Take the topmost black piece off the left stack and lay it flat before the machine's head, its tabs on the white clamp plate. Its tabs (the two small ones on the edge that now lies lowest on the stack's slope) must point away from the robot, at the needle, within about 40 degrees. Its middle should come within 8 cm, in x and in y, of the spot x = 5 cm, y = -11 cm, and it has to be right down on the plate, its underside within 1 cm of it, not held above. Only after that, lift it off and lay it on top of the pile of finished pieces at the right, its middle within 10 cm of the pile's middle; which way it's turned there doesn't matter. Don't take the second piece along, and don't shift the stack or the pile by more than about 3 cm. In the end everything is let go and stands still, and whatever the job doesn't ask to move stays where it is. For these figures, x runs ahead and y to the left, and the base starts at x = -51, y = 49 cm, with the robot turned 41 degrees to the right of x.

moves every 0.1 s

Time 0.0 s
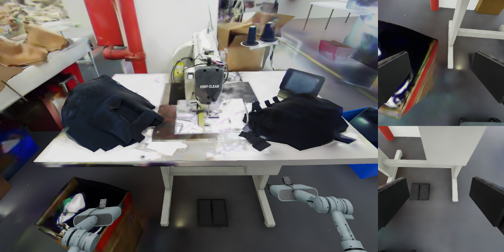C539 R600704378500572569600499502088e606652237 L397711358500572569600496505087e393652216 E500538

R500495493498500500500 L499491496497503501500
R500490488496500500500 L498485490494506501500
R500482481493500500500 L495470486491510502491
R500477474490500500500 L494460481487512504491
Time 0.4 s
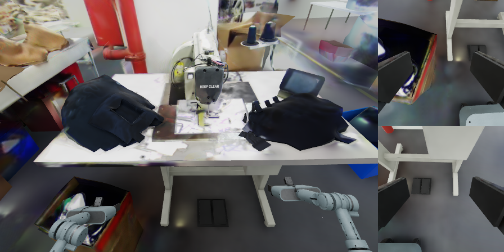C539 R599699371499579562600500502088e607652237 L395703352504580559600498496081e382650220 E500538

R499471471489500500500 L492452482487514504490
R499469468489500500500 L491450483486515504492
R498464472489500501500 L486449488488518507491
R497462475487500501500 L484448493490521508493
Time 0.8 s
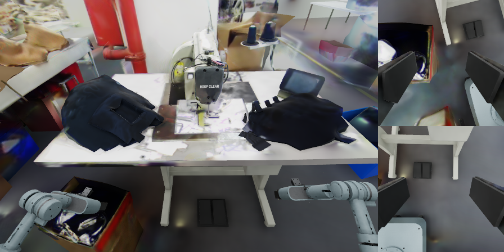C539 R598687355499590544600501502088e608651241 L390682345509591540596503471068e362643235 E500538

R496457485491501501500 L480449496492524510492
R495454492495501502500 L478449500494527511494
R493453497496500503500 L477450501494527512493
R492452502496500503500 L476450502494526512494e471461542
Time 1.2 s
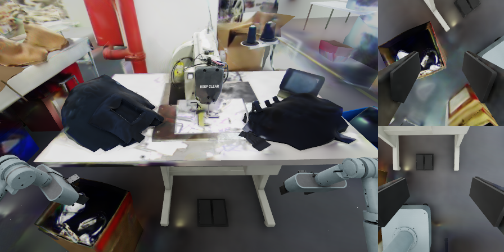C539 R597668350497594534600503500088e608647255 L381661343506597525576512436059e345627254 E500538

R492452505496501502500 L476451506494527512492e476459542
R492452505497501502500 L477452509494527511494
R491452505497500503500 L480460514497528510494
R490452505496500503500 L483467520500529510495
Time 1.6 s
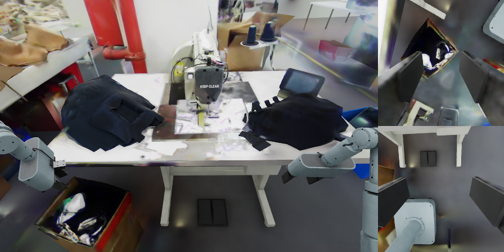C539 R593649350494596527600507499088e606640273 L372642347498598518540517410050e336610268 E500538

R490453506497501503488 L486475524502531509495
R490455506498501502488 L488478528504534508500
R489458506499500502477 L488482531505534508500
R488458507499500503481 L488484534505534508500
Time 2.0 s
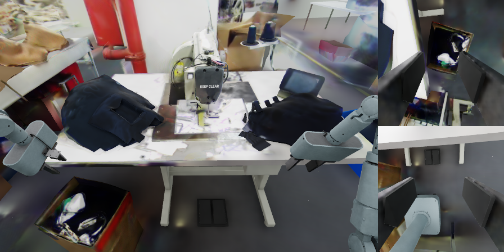C539 R589631352490597523599511497064e603629289 L366633359496597525488524404046e331598273 E500538

R488460506499501503477 L489485534504534508495
R488461506499501502482 L489485535505534508495
R491470505499501501484 L491487529504528506500
R493477505500500501489 L493490522503521505500
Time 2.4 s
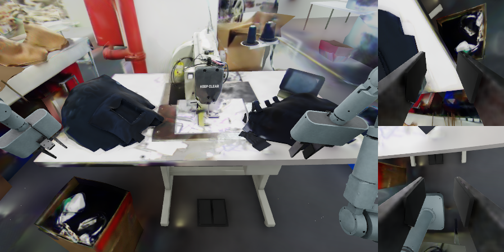C539 R585617353488597522599513495038e599620299 L362627372498595532444526421042e329590276 E500538

R496488503500500501495 L498496512502511502500
R499496502 L500501503
R500499502 L501503501
R500499502 L502503501
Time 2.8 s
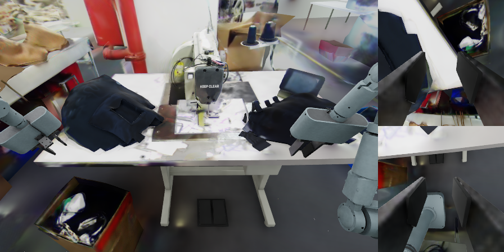C539 R584616353488597521599514495036e599618301 L361626374498594533439526425042e328588276 E500538

L502502500
L502502500
L501502500
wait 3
B503496502
B506493503
B509489504
B512486504
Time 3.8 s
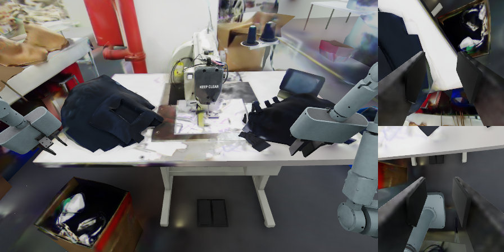C539 R586616354488597521599514493036e600618301 L363627379499594533438526426042e329589282 E500538

B513485505
B513485505
B513485505
B512485505
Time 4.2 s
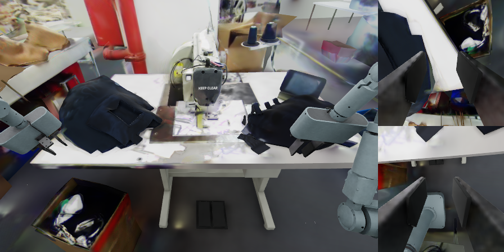C539 R587614354488597521599514495036e602617302 L364625375499594533439526425042e331587278 E500538

B512485505
B512485505
B513485505
B513485505
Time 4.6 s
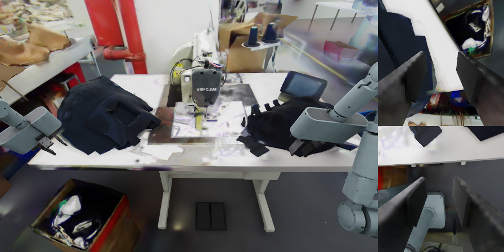C540 R589619354488597521599514494036e603621301 L366630376499594533438526425042e332592278 E500538

B513485505
B513485505
B513484505
B513484505
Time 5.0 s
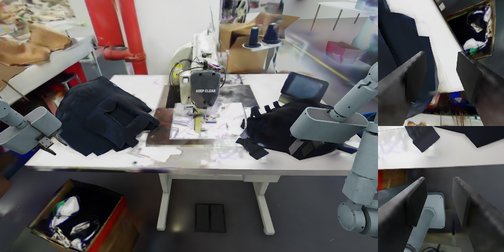C539 R586617353488597521599514494036e601620300 L364628376499594533438526426042e330590278 E500538

B513484505
B513485505
B512485505
B512485505
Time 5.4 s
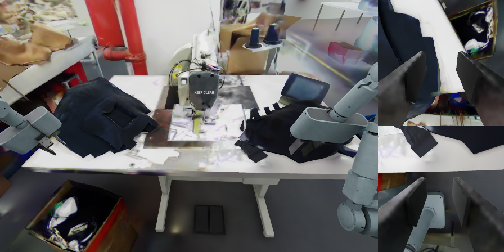C539 R590615353488597521599514494036e605617301 L367625376499594533438526426042e334588279 E500538

B512485505
B513485505
B513485505
B513485505
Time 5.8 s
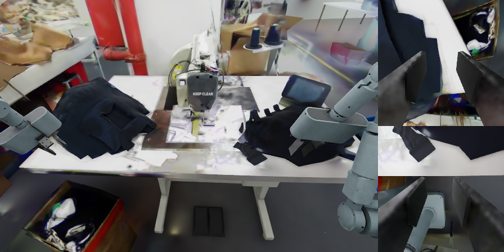C539 R590616354488597521599514494036e604618302 L367626377499594533438526426042e334589280 E500538

B513485505
B512485505
B512485506
B512485506
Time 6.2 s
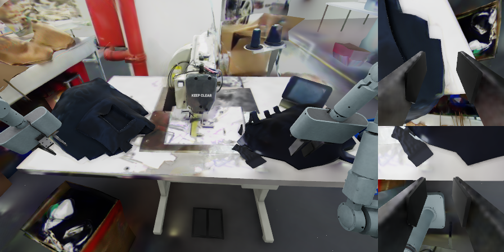C540 R587619352488597521599514494036e601621299 L364629375499594533438526426042e330592278 E500538

B513485505
B513485505
B513484505
B513484505
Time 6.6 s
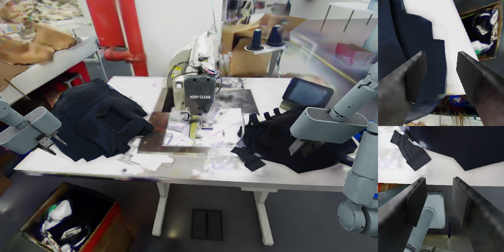C539 R588616355488597521599514494036e602618302 L365627377499594533439526425042e332589279 E500538

B513484505
B513485505
B512485505
B512485505
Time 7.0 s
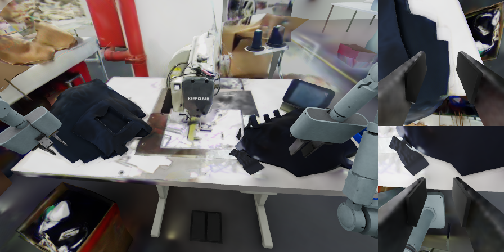C539 R590617353488597521599514494036e604619300 L367627376499594533438526426042e333590278 E500538

B512485505
B513485505
B513485505
B513485505
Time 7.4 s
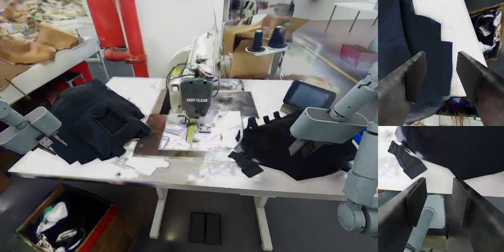C539 R587616354488597521599514494036e601619301 L364627376499594533438526426042e330590279 E500538

B513485505
B512485505
B512484505
B512484505
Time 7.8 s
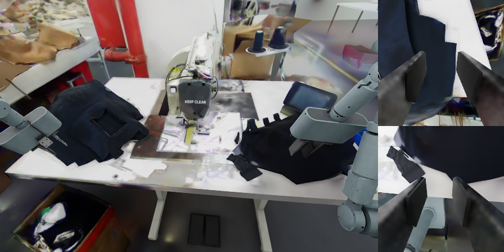C539 R588616354488597521599514494036e602619302 L365627377499594533438526426042e331589280 E500538

B513484505
B513485505
B513485506
B513485506
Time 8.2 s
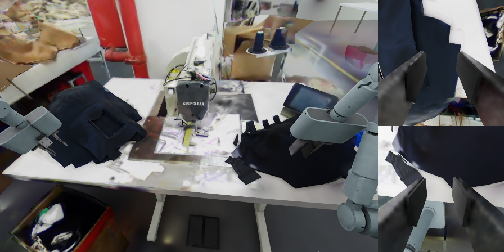C539 R588618350488597521599514494036e602620297 L365628372499594533438526426042e331591275 E500538

B512485505
B512485505
B512485505
B512485505
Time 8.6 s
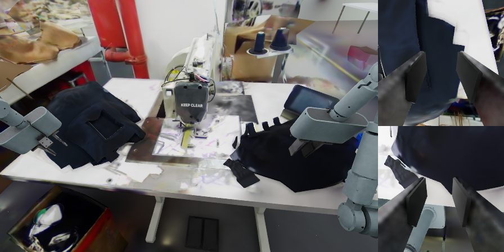C539 R587617355488597521599514494036e602620303 L364628377499594533439526425042e331591279 E500538

B513485505
B513485505
B513484505
B513484505
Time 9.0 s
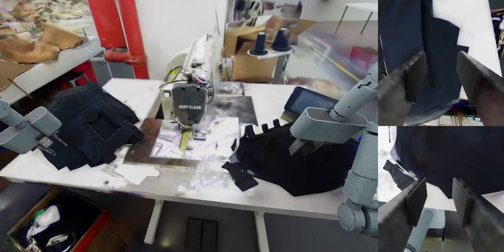C539 R590617353488597521599514494036e605620301 L368628376499594533438526426042e334591279 E500538

B512484505
B512485505
B512485505
B513485505
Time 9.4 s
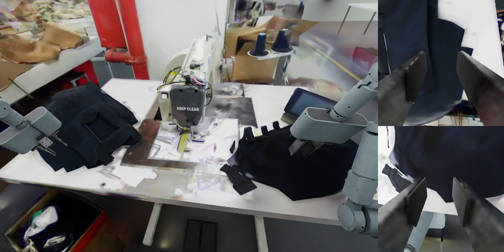C540 R587617352488597521599514493036e601620299 L365628376499594533438526426042e330590279 E500538

B513485506
B513485505
B513485505
B512485505
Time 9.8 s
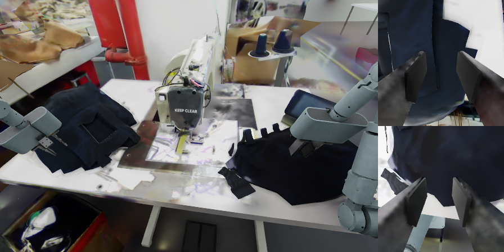C539 R586610356488597521599514494036e600613303 L363621378499594533438526425042e329583281 E500538

B509488504
B506492503
B503495501
hold
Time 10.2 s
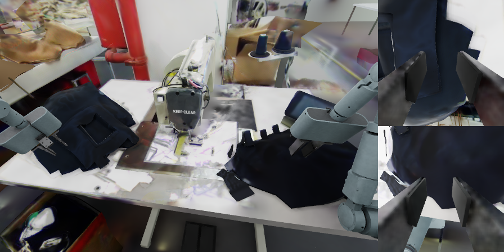C540 R587620356488597521599514494036e601622303 L364630379499594533438526426042e331593281 E500538

hold
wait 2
L500508505
L500516510500499501500
L500521512
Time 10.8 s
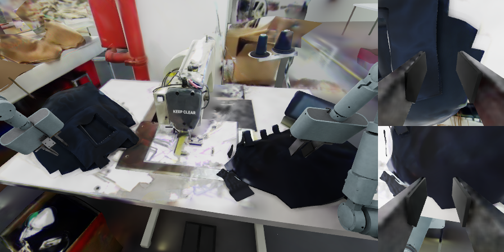C540 R587620356488597521599514494036e601622303 L364634381498594534439526425042e332594282 E500538

L501523513499498500500
L500519510
L501514507
L500511505
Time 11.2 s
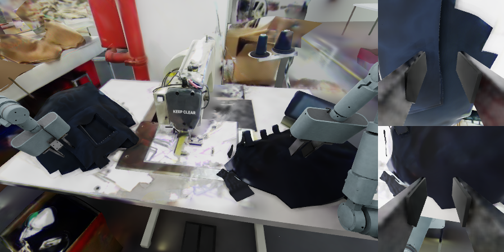C540 R587620356488597521599514494036e601622303 L364641385498594533440525424042e334597284 E500538

L500511503
L500510503
L500510503
L500506502
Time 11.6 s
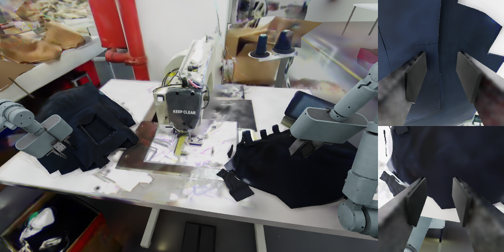C540 R587620356488597521599514494036e601622303 L364645387498594533440525424042e335598284 E500538

L500502500
hold
hold
hold
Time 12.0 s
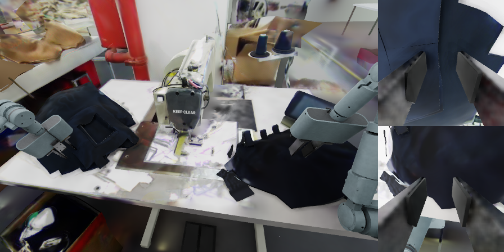C540 R587620356488597521599514494036e601622303 L364645387498594533441525424042e335598284 E500538

L500501500500500500460
L500501500500500500460
L500500500500500500474
L500500500500500500492
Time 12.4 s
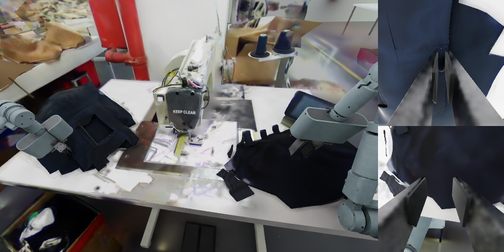C540 R587620356488597521599514494036e601622303 L364645387498594533440525424008e335598284 E500538

L500500500500500500492
L500501500500500500492
hold
hold
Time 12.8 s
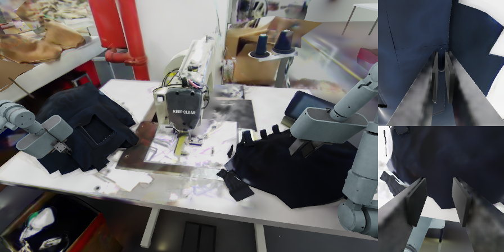C540 R587620356488597521599514494036e601622303 L364645387498594533440525424008e335598284 E500538

hold
hold
L501490499499499500492
L502480498498498499492
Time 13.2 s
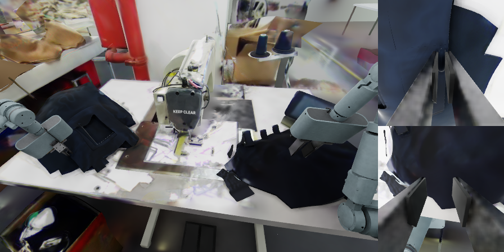C540 R587620356488597521599514494036e601622303 L364644386497595531441523423008e336597285 E500538

L504469498498496499492
L504463497498495499492
L504460498498496498492
L505460498498496498492
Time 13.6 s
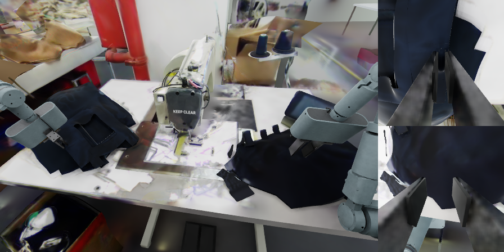C540 R587620356488597521599514494036e601622303 L366629384497596527446521419008e337591290 E500538

L504466498498496499492
L504472499498497499492e511494514
L502485500e509500509
L503495502
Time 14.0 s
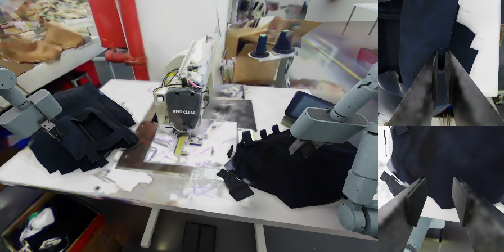C540 R587620356488597521599514494036e601622303 L367620384498597525449520416008e340588295 E500538

hold
hold
hold
hold
L511500496501489498492
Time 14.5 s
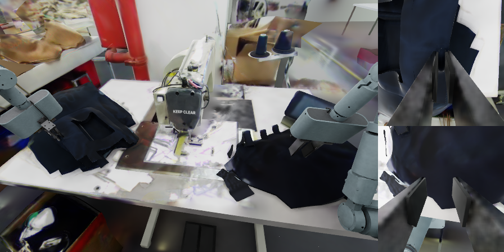C540 R587620356488597521599514494036e601622303 L367620384498597525449521416008e340588295 E500538

L521499491501479497492
L532498488501473496492
L537497487502469496492
L540499488502468496492e539525518
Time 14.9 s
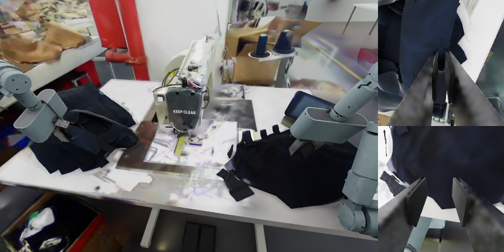C540 R587620356488597521599514494036e601622303 L380618378492596525494525403008e350595300 E500538

L540501488502467496492e545526519
L544506490500470494492
L546509492498473494492
L548515494496474494492
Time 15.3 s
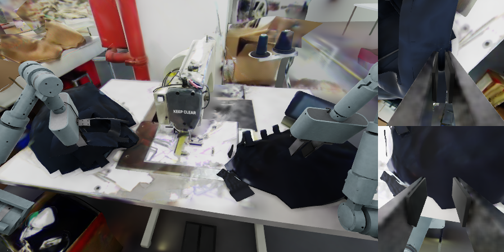C540 R587620356488597521599514494036e601622303 L395620375489597521535524409008e366602307 E500538

L550520495494475493492
L550522495494475493492
L550522496494475493492e555517505
L550521496494475493492e555515502
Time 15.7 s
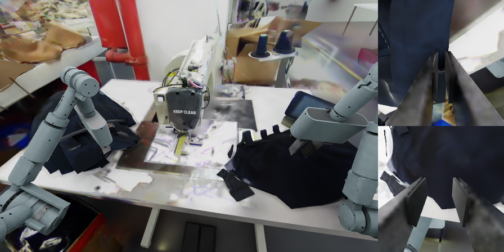C540 R587620356488597521599514494036e601622303 L417630373493599508573510432008e389609311 E500538

L551521495494474493492
L551519495496479494492
L551518495497485495492
L551516495498488495492
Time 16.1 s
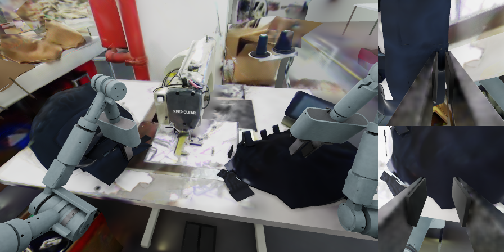C540 R587620356488597521599514494036e601622303 L438638371500600502590500456008e407614310 E500538

L552514495499490495492
L552513495500490496492
L552513495500490496492
L551512494499491496492e518501497
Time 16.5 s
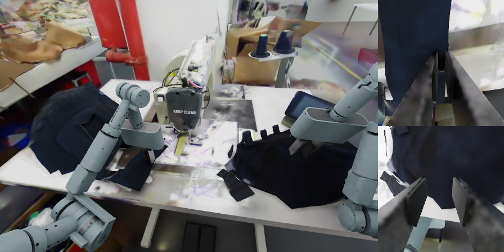C540 R587620356488597521599514494036e601622303 L460643370507600502596494471008e421616307 E500538

L550511494499490496492e513498499
L545510495500494498492
L543509494500498499492
L542508493500498500492e512492503
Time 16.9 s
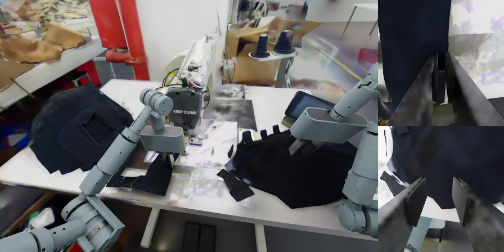C540 R587620356488597521599514494036e601622303 L479647368510599502597491479008e428615306 E500538

L542506493e508489506
L540506495501499501492
L541506494501498500492
L539506493e512488504
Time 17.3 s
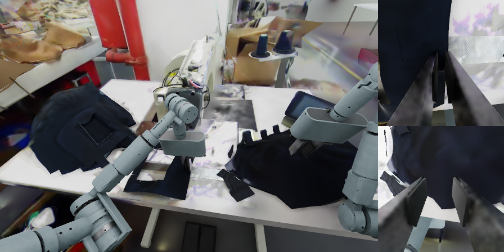C540 R587620356488597521599514494036e601622303 L497650365510599503598491482008e434611307 E500538

L534506494501499500492e506486507
L524506497
L518507497
L517507497e502490506
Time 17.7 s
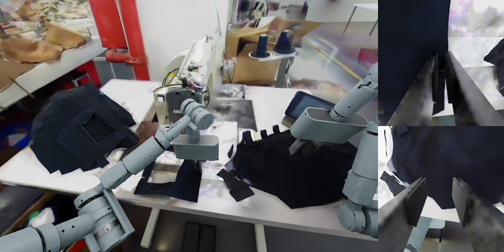C540 R587620356488597521599514494036e601622303 L507653364510599504598491482008e437608308 E500538

L517508497e499488508
L509504499
hold
hold
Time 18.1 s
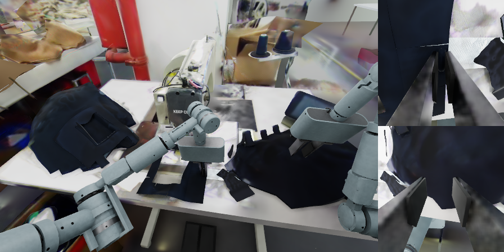C540 R587620356488597521599514494036e601622303 L510655363510599505598491482008e437605310 E500538

hold
hold
R489501502 L500499500499500500514
R479502504 L500498500500500500512
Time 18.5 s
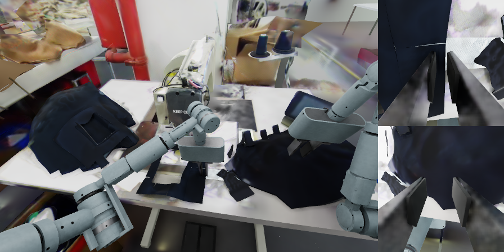C540 R585620357488597521599514494036e599622303 L510655363510599504598491482017e437604310 E500538

R472503505 L498495499500500500515
R470503505 L497492497500500499509e489496507
R466506503 L491480494501500498500e481497508
R463508502498501500500 L483469493502500498500
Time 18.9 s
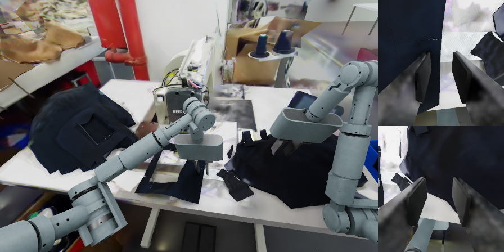C540 R572621359488597521599514493036e590622303 L508648361511599505598490482029e432604312 E500538

R459511499497502500500 L473464493502500496500
R457513497496502501500e463503492 L465463493503501496500
R456515496496502501500e463503490 L451476497
R455515496496502501500 L442489501
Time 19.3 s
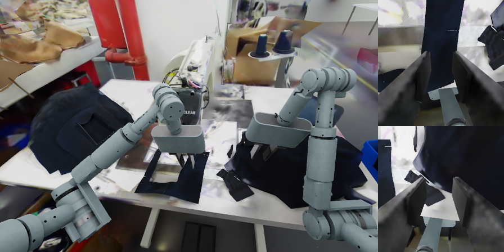C540 R554626358488598517598514488036e577623300 L491635359515598508597487481029e419607313 E500538

R456515497496502501500 L438496504
R457515498496502500500 L438497505
R460515498496502500500 L437498505
R463514500497502500500 L437498505
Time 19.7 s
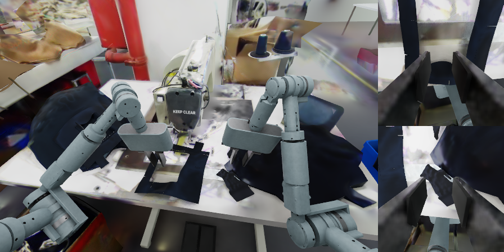C540 R537633358488599512598514484036e566622297 L465634360515598508597487481029e400611312 E500538

R467513501497501499500 L437498506500502501500
R470513501497500498500e490495500 L438498507500504502500
R471513502498499497500e492494502 L438499508501508503500
R473513504498499497500 L437499509502512504500e462497492
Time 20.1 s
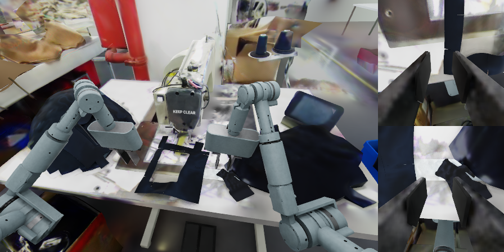C540 R524639358491599508598510483036e560621296 L440633363512599508595490471029e382610309 E500538

R472513504498500497500 L437499510502512505500e464495491
R472513504498500497500 L438499510501512505500
R474511503498500498500 L442498509501512505500
R477510503498500498500e494490505 L446498509502510504500
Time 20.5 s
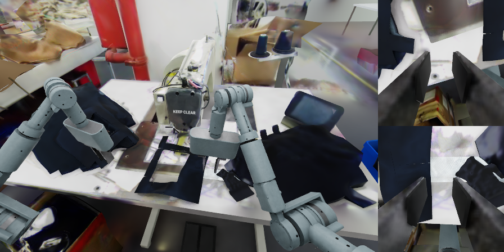C540 R513644360495600505598506483036e554617296 L415633366507599508588498453029e367607305 E500538

R487506502e501494506 L459499506501507503500
R498501501 L471499504500505502500
L486499502500503501500e497501497
L495500501e503504499
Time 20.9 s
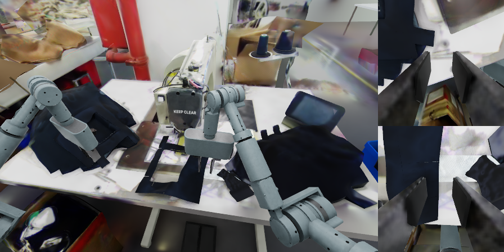C540 R511645360495600504598506483036e554616297 L404632367505600509585501448029e361605303 E500538

hold
hold
hold
R499511501498500499500
R498520502496501497500
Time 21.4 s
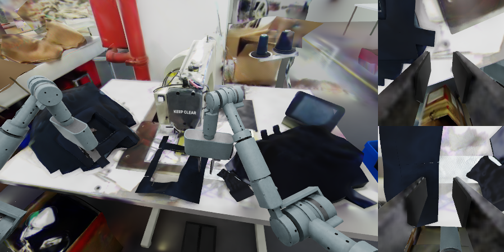C540 R511648361497600503598504483036e554615297 L404632368504600509585501448029e361605303 E500538

R498520501496501497500
R499517500497500498500
R500513500
R500511500
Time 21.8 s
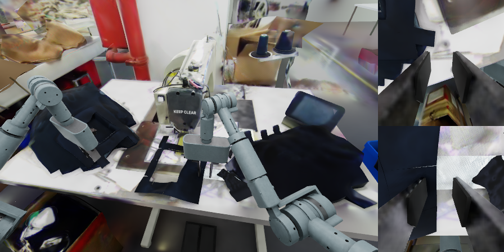C540 R510654361499600500598501482036e554615297 L404632368504600509585501448029e361605303 E500538

R500511500
R500511499e507505501
R500507500e507503502
R502502501
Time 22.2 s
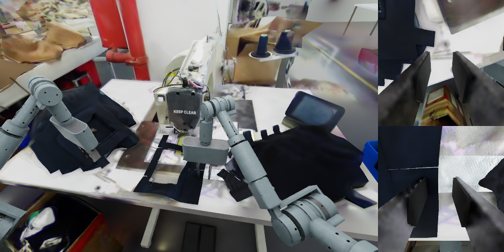C540 R510656361499600500598501482036e555616297 L404632368504600509585501448029e361605303 E500538

hold
hold
hold
R500501500500500500465
R500501500500500500465
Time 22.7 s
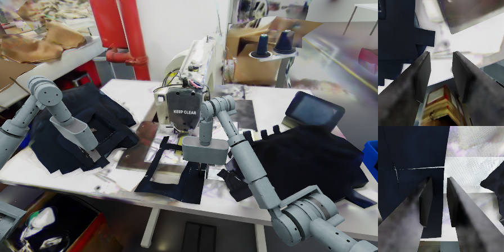C540 R509656362498600500598502483014e555616297 L404632368504600509585501448029e361605303 E500538

R500501499500500499481
R501501499500500499493
R501500500500500500493
R501501500500500500493
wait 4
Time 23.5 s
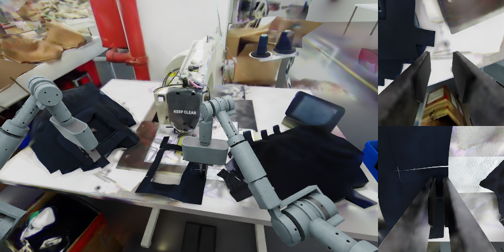C540 R509656362499600501598501482009e556617297 L404632368504600509585501448029e361605303 E500538

R505492498501500502493
R510484496503500504493
R516475494505500505493
R519468492506499507493
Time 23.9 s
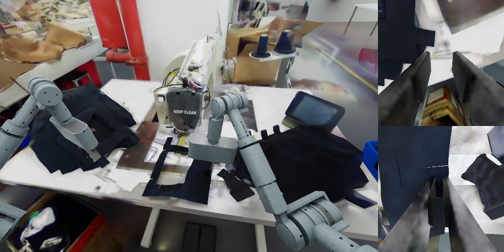C540 R515648359494600506598507483009e559620296 L404632368504600509585501448029e361605303 E500538

R521465493506499508493
R522465493506500508493
R522465493506500507493
R521465492506500507493e518503505
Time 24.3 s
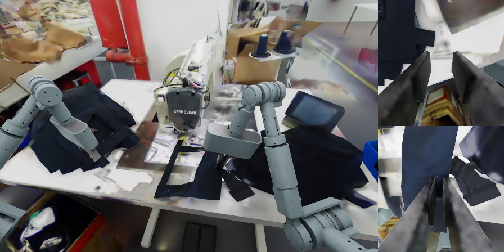C540 R523633356482597514597520485009e565623296 L404632368504600509585501448029e361605303 E500538

R517471494505500506493e515501505
R514479496504500505493
R507489498502500503493
R502497500
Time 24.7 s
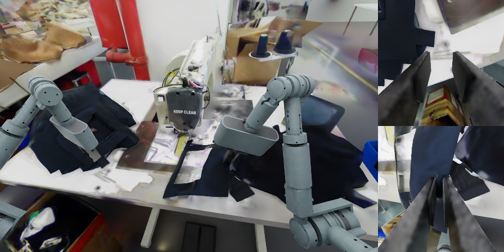C540 R528626354477596518595526486008e569623297 L404632368504600509585501448029e361605303 E500538

hold
hold
R508494502502501502493
R516487504504502504493
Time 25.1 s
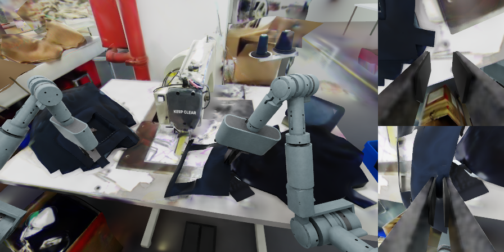C540 R530624355475595520595528485008e570623298 L404632368504600509585501448029e361605303 E500538

R528477507506504508493
R537470509507505510493
R543466511508506511493
R544465512509507512493
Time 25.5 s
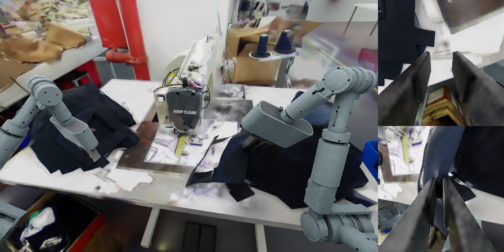C540 R545612358463587532588544482008e578623300 L404632368504600509585501448029e361605303 E500538

R547468512509507513493
R548471511509507513493
R553482510506506507493
R556492509502505502493
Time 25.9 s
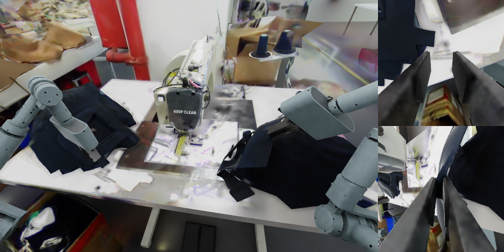C540 R563602363455578544580557481008e586623302 L404632368504600509585501448029e361605303 E500538

R557503508500505499493
R557512508499504497493
R556518505498504496493
R555520502498504497493
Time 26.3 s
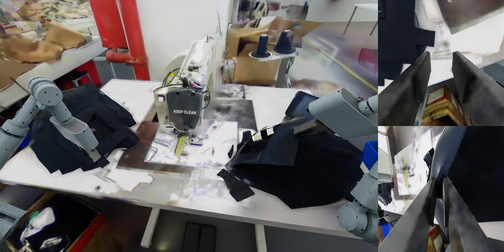C540 R589606366461580545581554475008e603623302 L404632368504600509585501448029e361605303 E500538

R548522498495503494493
R544524495491502491493
R539526492489501490493
R538527490489501489493
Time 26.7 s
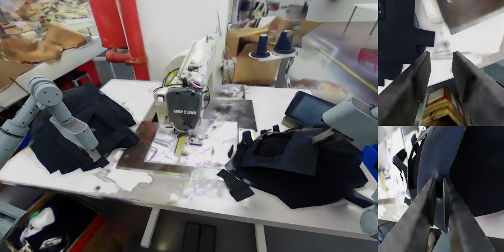C540 R605616364470588537585542468008e614624299 L404632368504600509585501448029e361605303 E500538

R537528488489501489493
R536529488489501489493
R527527491491501491493
R519525493494501493493
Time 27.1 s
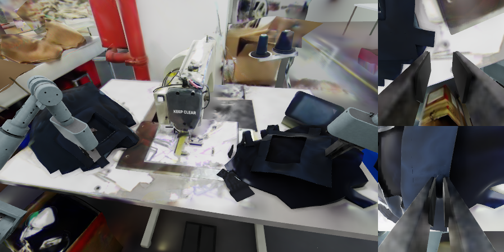C540 R619628360486596523590522462008e624625295 L404632368504600509585501448029e361605303 E500538

R512524496496501495493
R508523498497501496493
R505522498498500496493
R504522498498500497493
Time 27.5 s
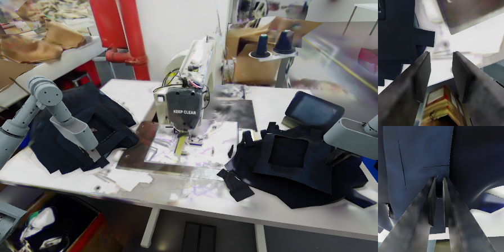C540 R623637359492598520590515460008e625629291 L404632368504600509585501448029e361605303 E500538

R502513499
R501504499
hold
hold
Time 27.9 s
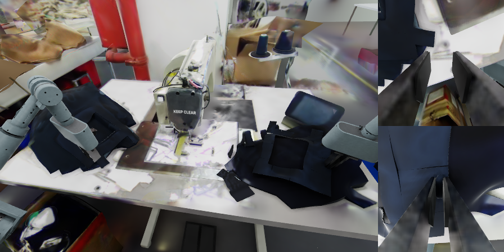C540 R623640358493598519590514460008e625630289 L404632368504600509585501448029e361605303 E500538

hold
hold
R500500500500500499514
R500499500500500499511
R500497500500500500516
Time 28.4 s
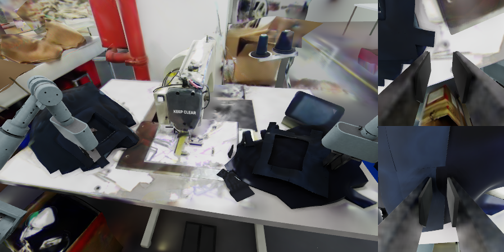C540 R623640358493598518591514460024e626630289 L404632368504600509585501448029e361605303 E500538

R500496500500500500510
R503487498
R506478496
R508471495
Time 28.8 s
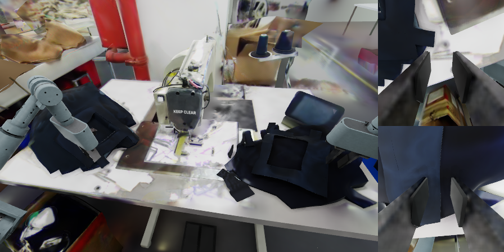C540 R625634357494598518591513460031e627627292 L404632368504600509585501448029e361605303 E500538

R509468495
R508472496
R506477497
R503488499
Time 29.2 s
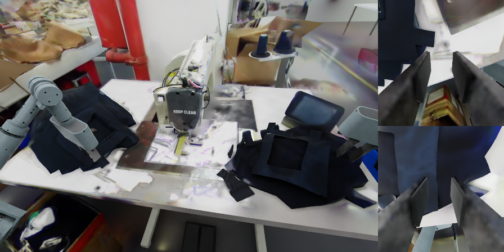C540 R627624355494598518591513460031e630621296 L404632368504600509585501448029e361605303 E500538

R501496501
hold
hold
hold
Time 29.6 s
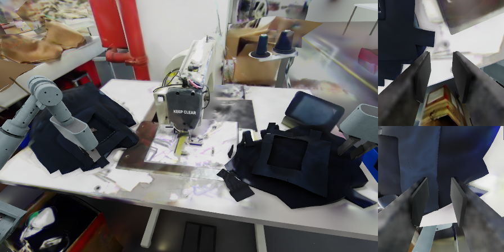C540 R628622355494598519591514460031e630620297 L404632368504600509585501448029e361605303 E500538

hold
hold
hold
hold
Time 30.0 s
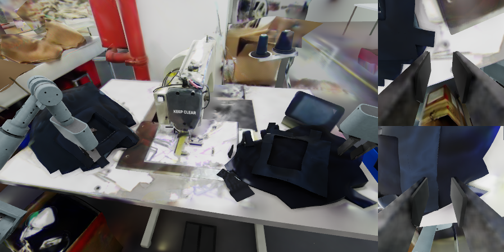C540 R628622355494598519591514460031e630620297 L404632368504600509585501448029e361605303 E500538

hold
hold
hold
hold
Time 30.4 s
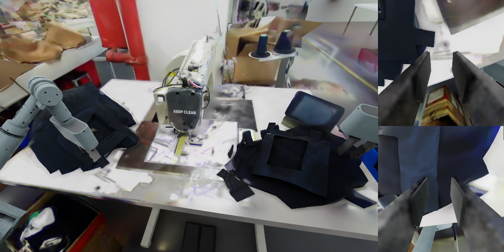C540 R628622355494598519591514460031e630620297 L404632368504600509585501448029e361605303 E500538

done
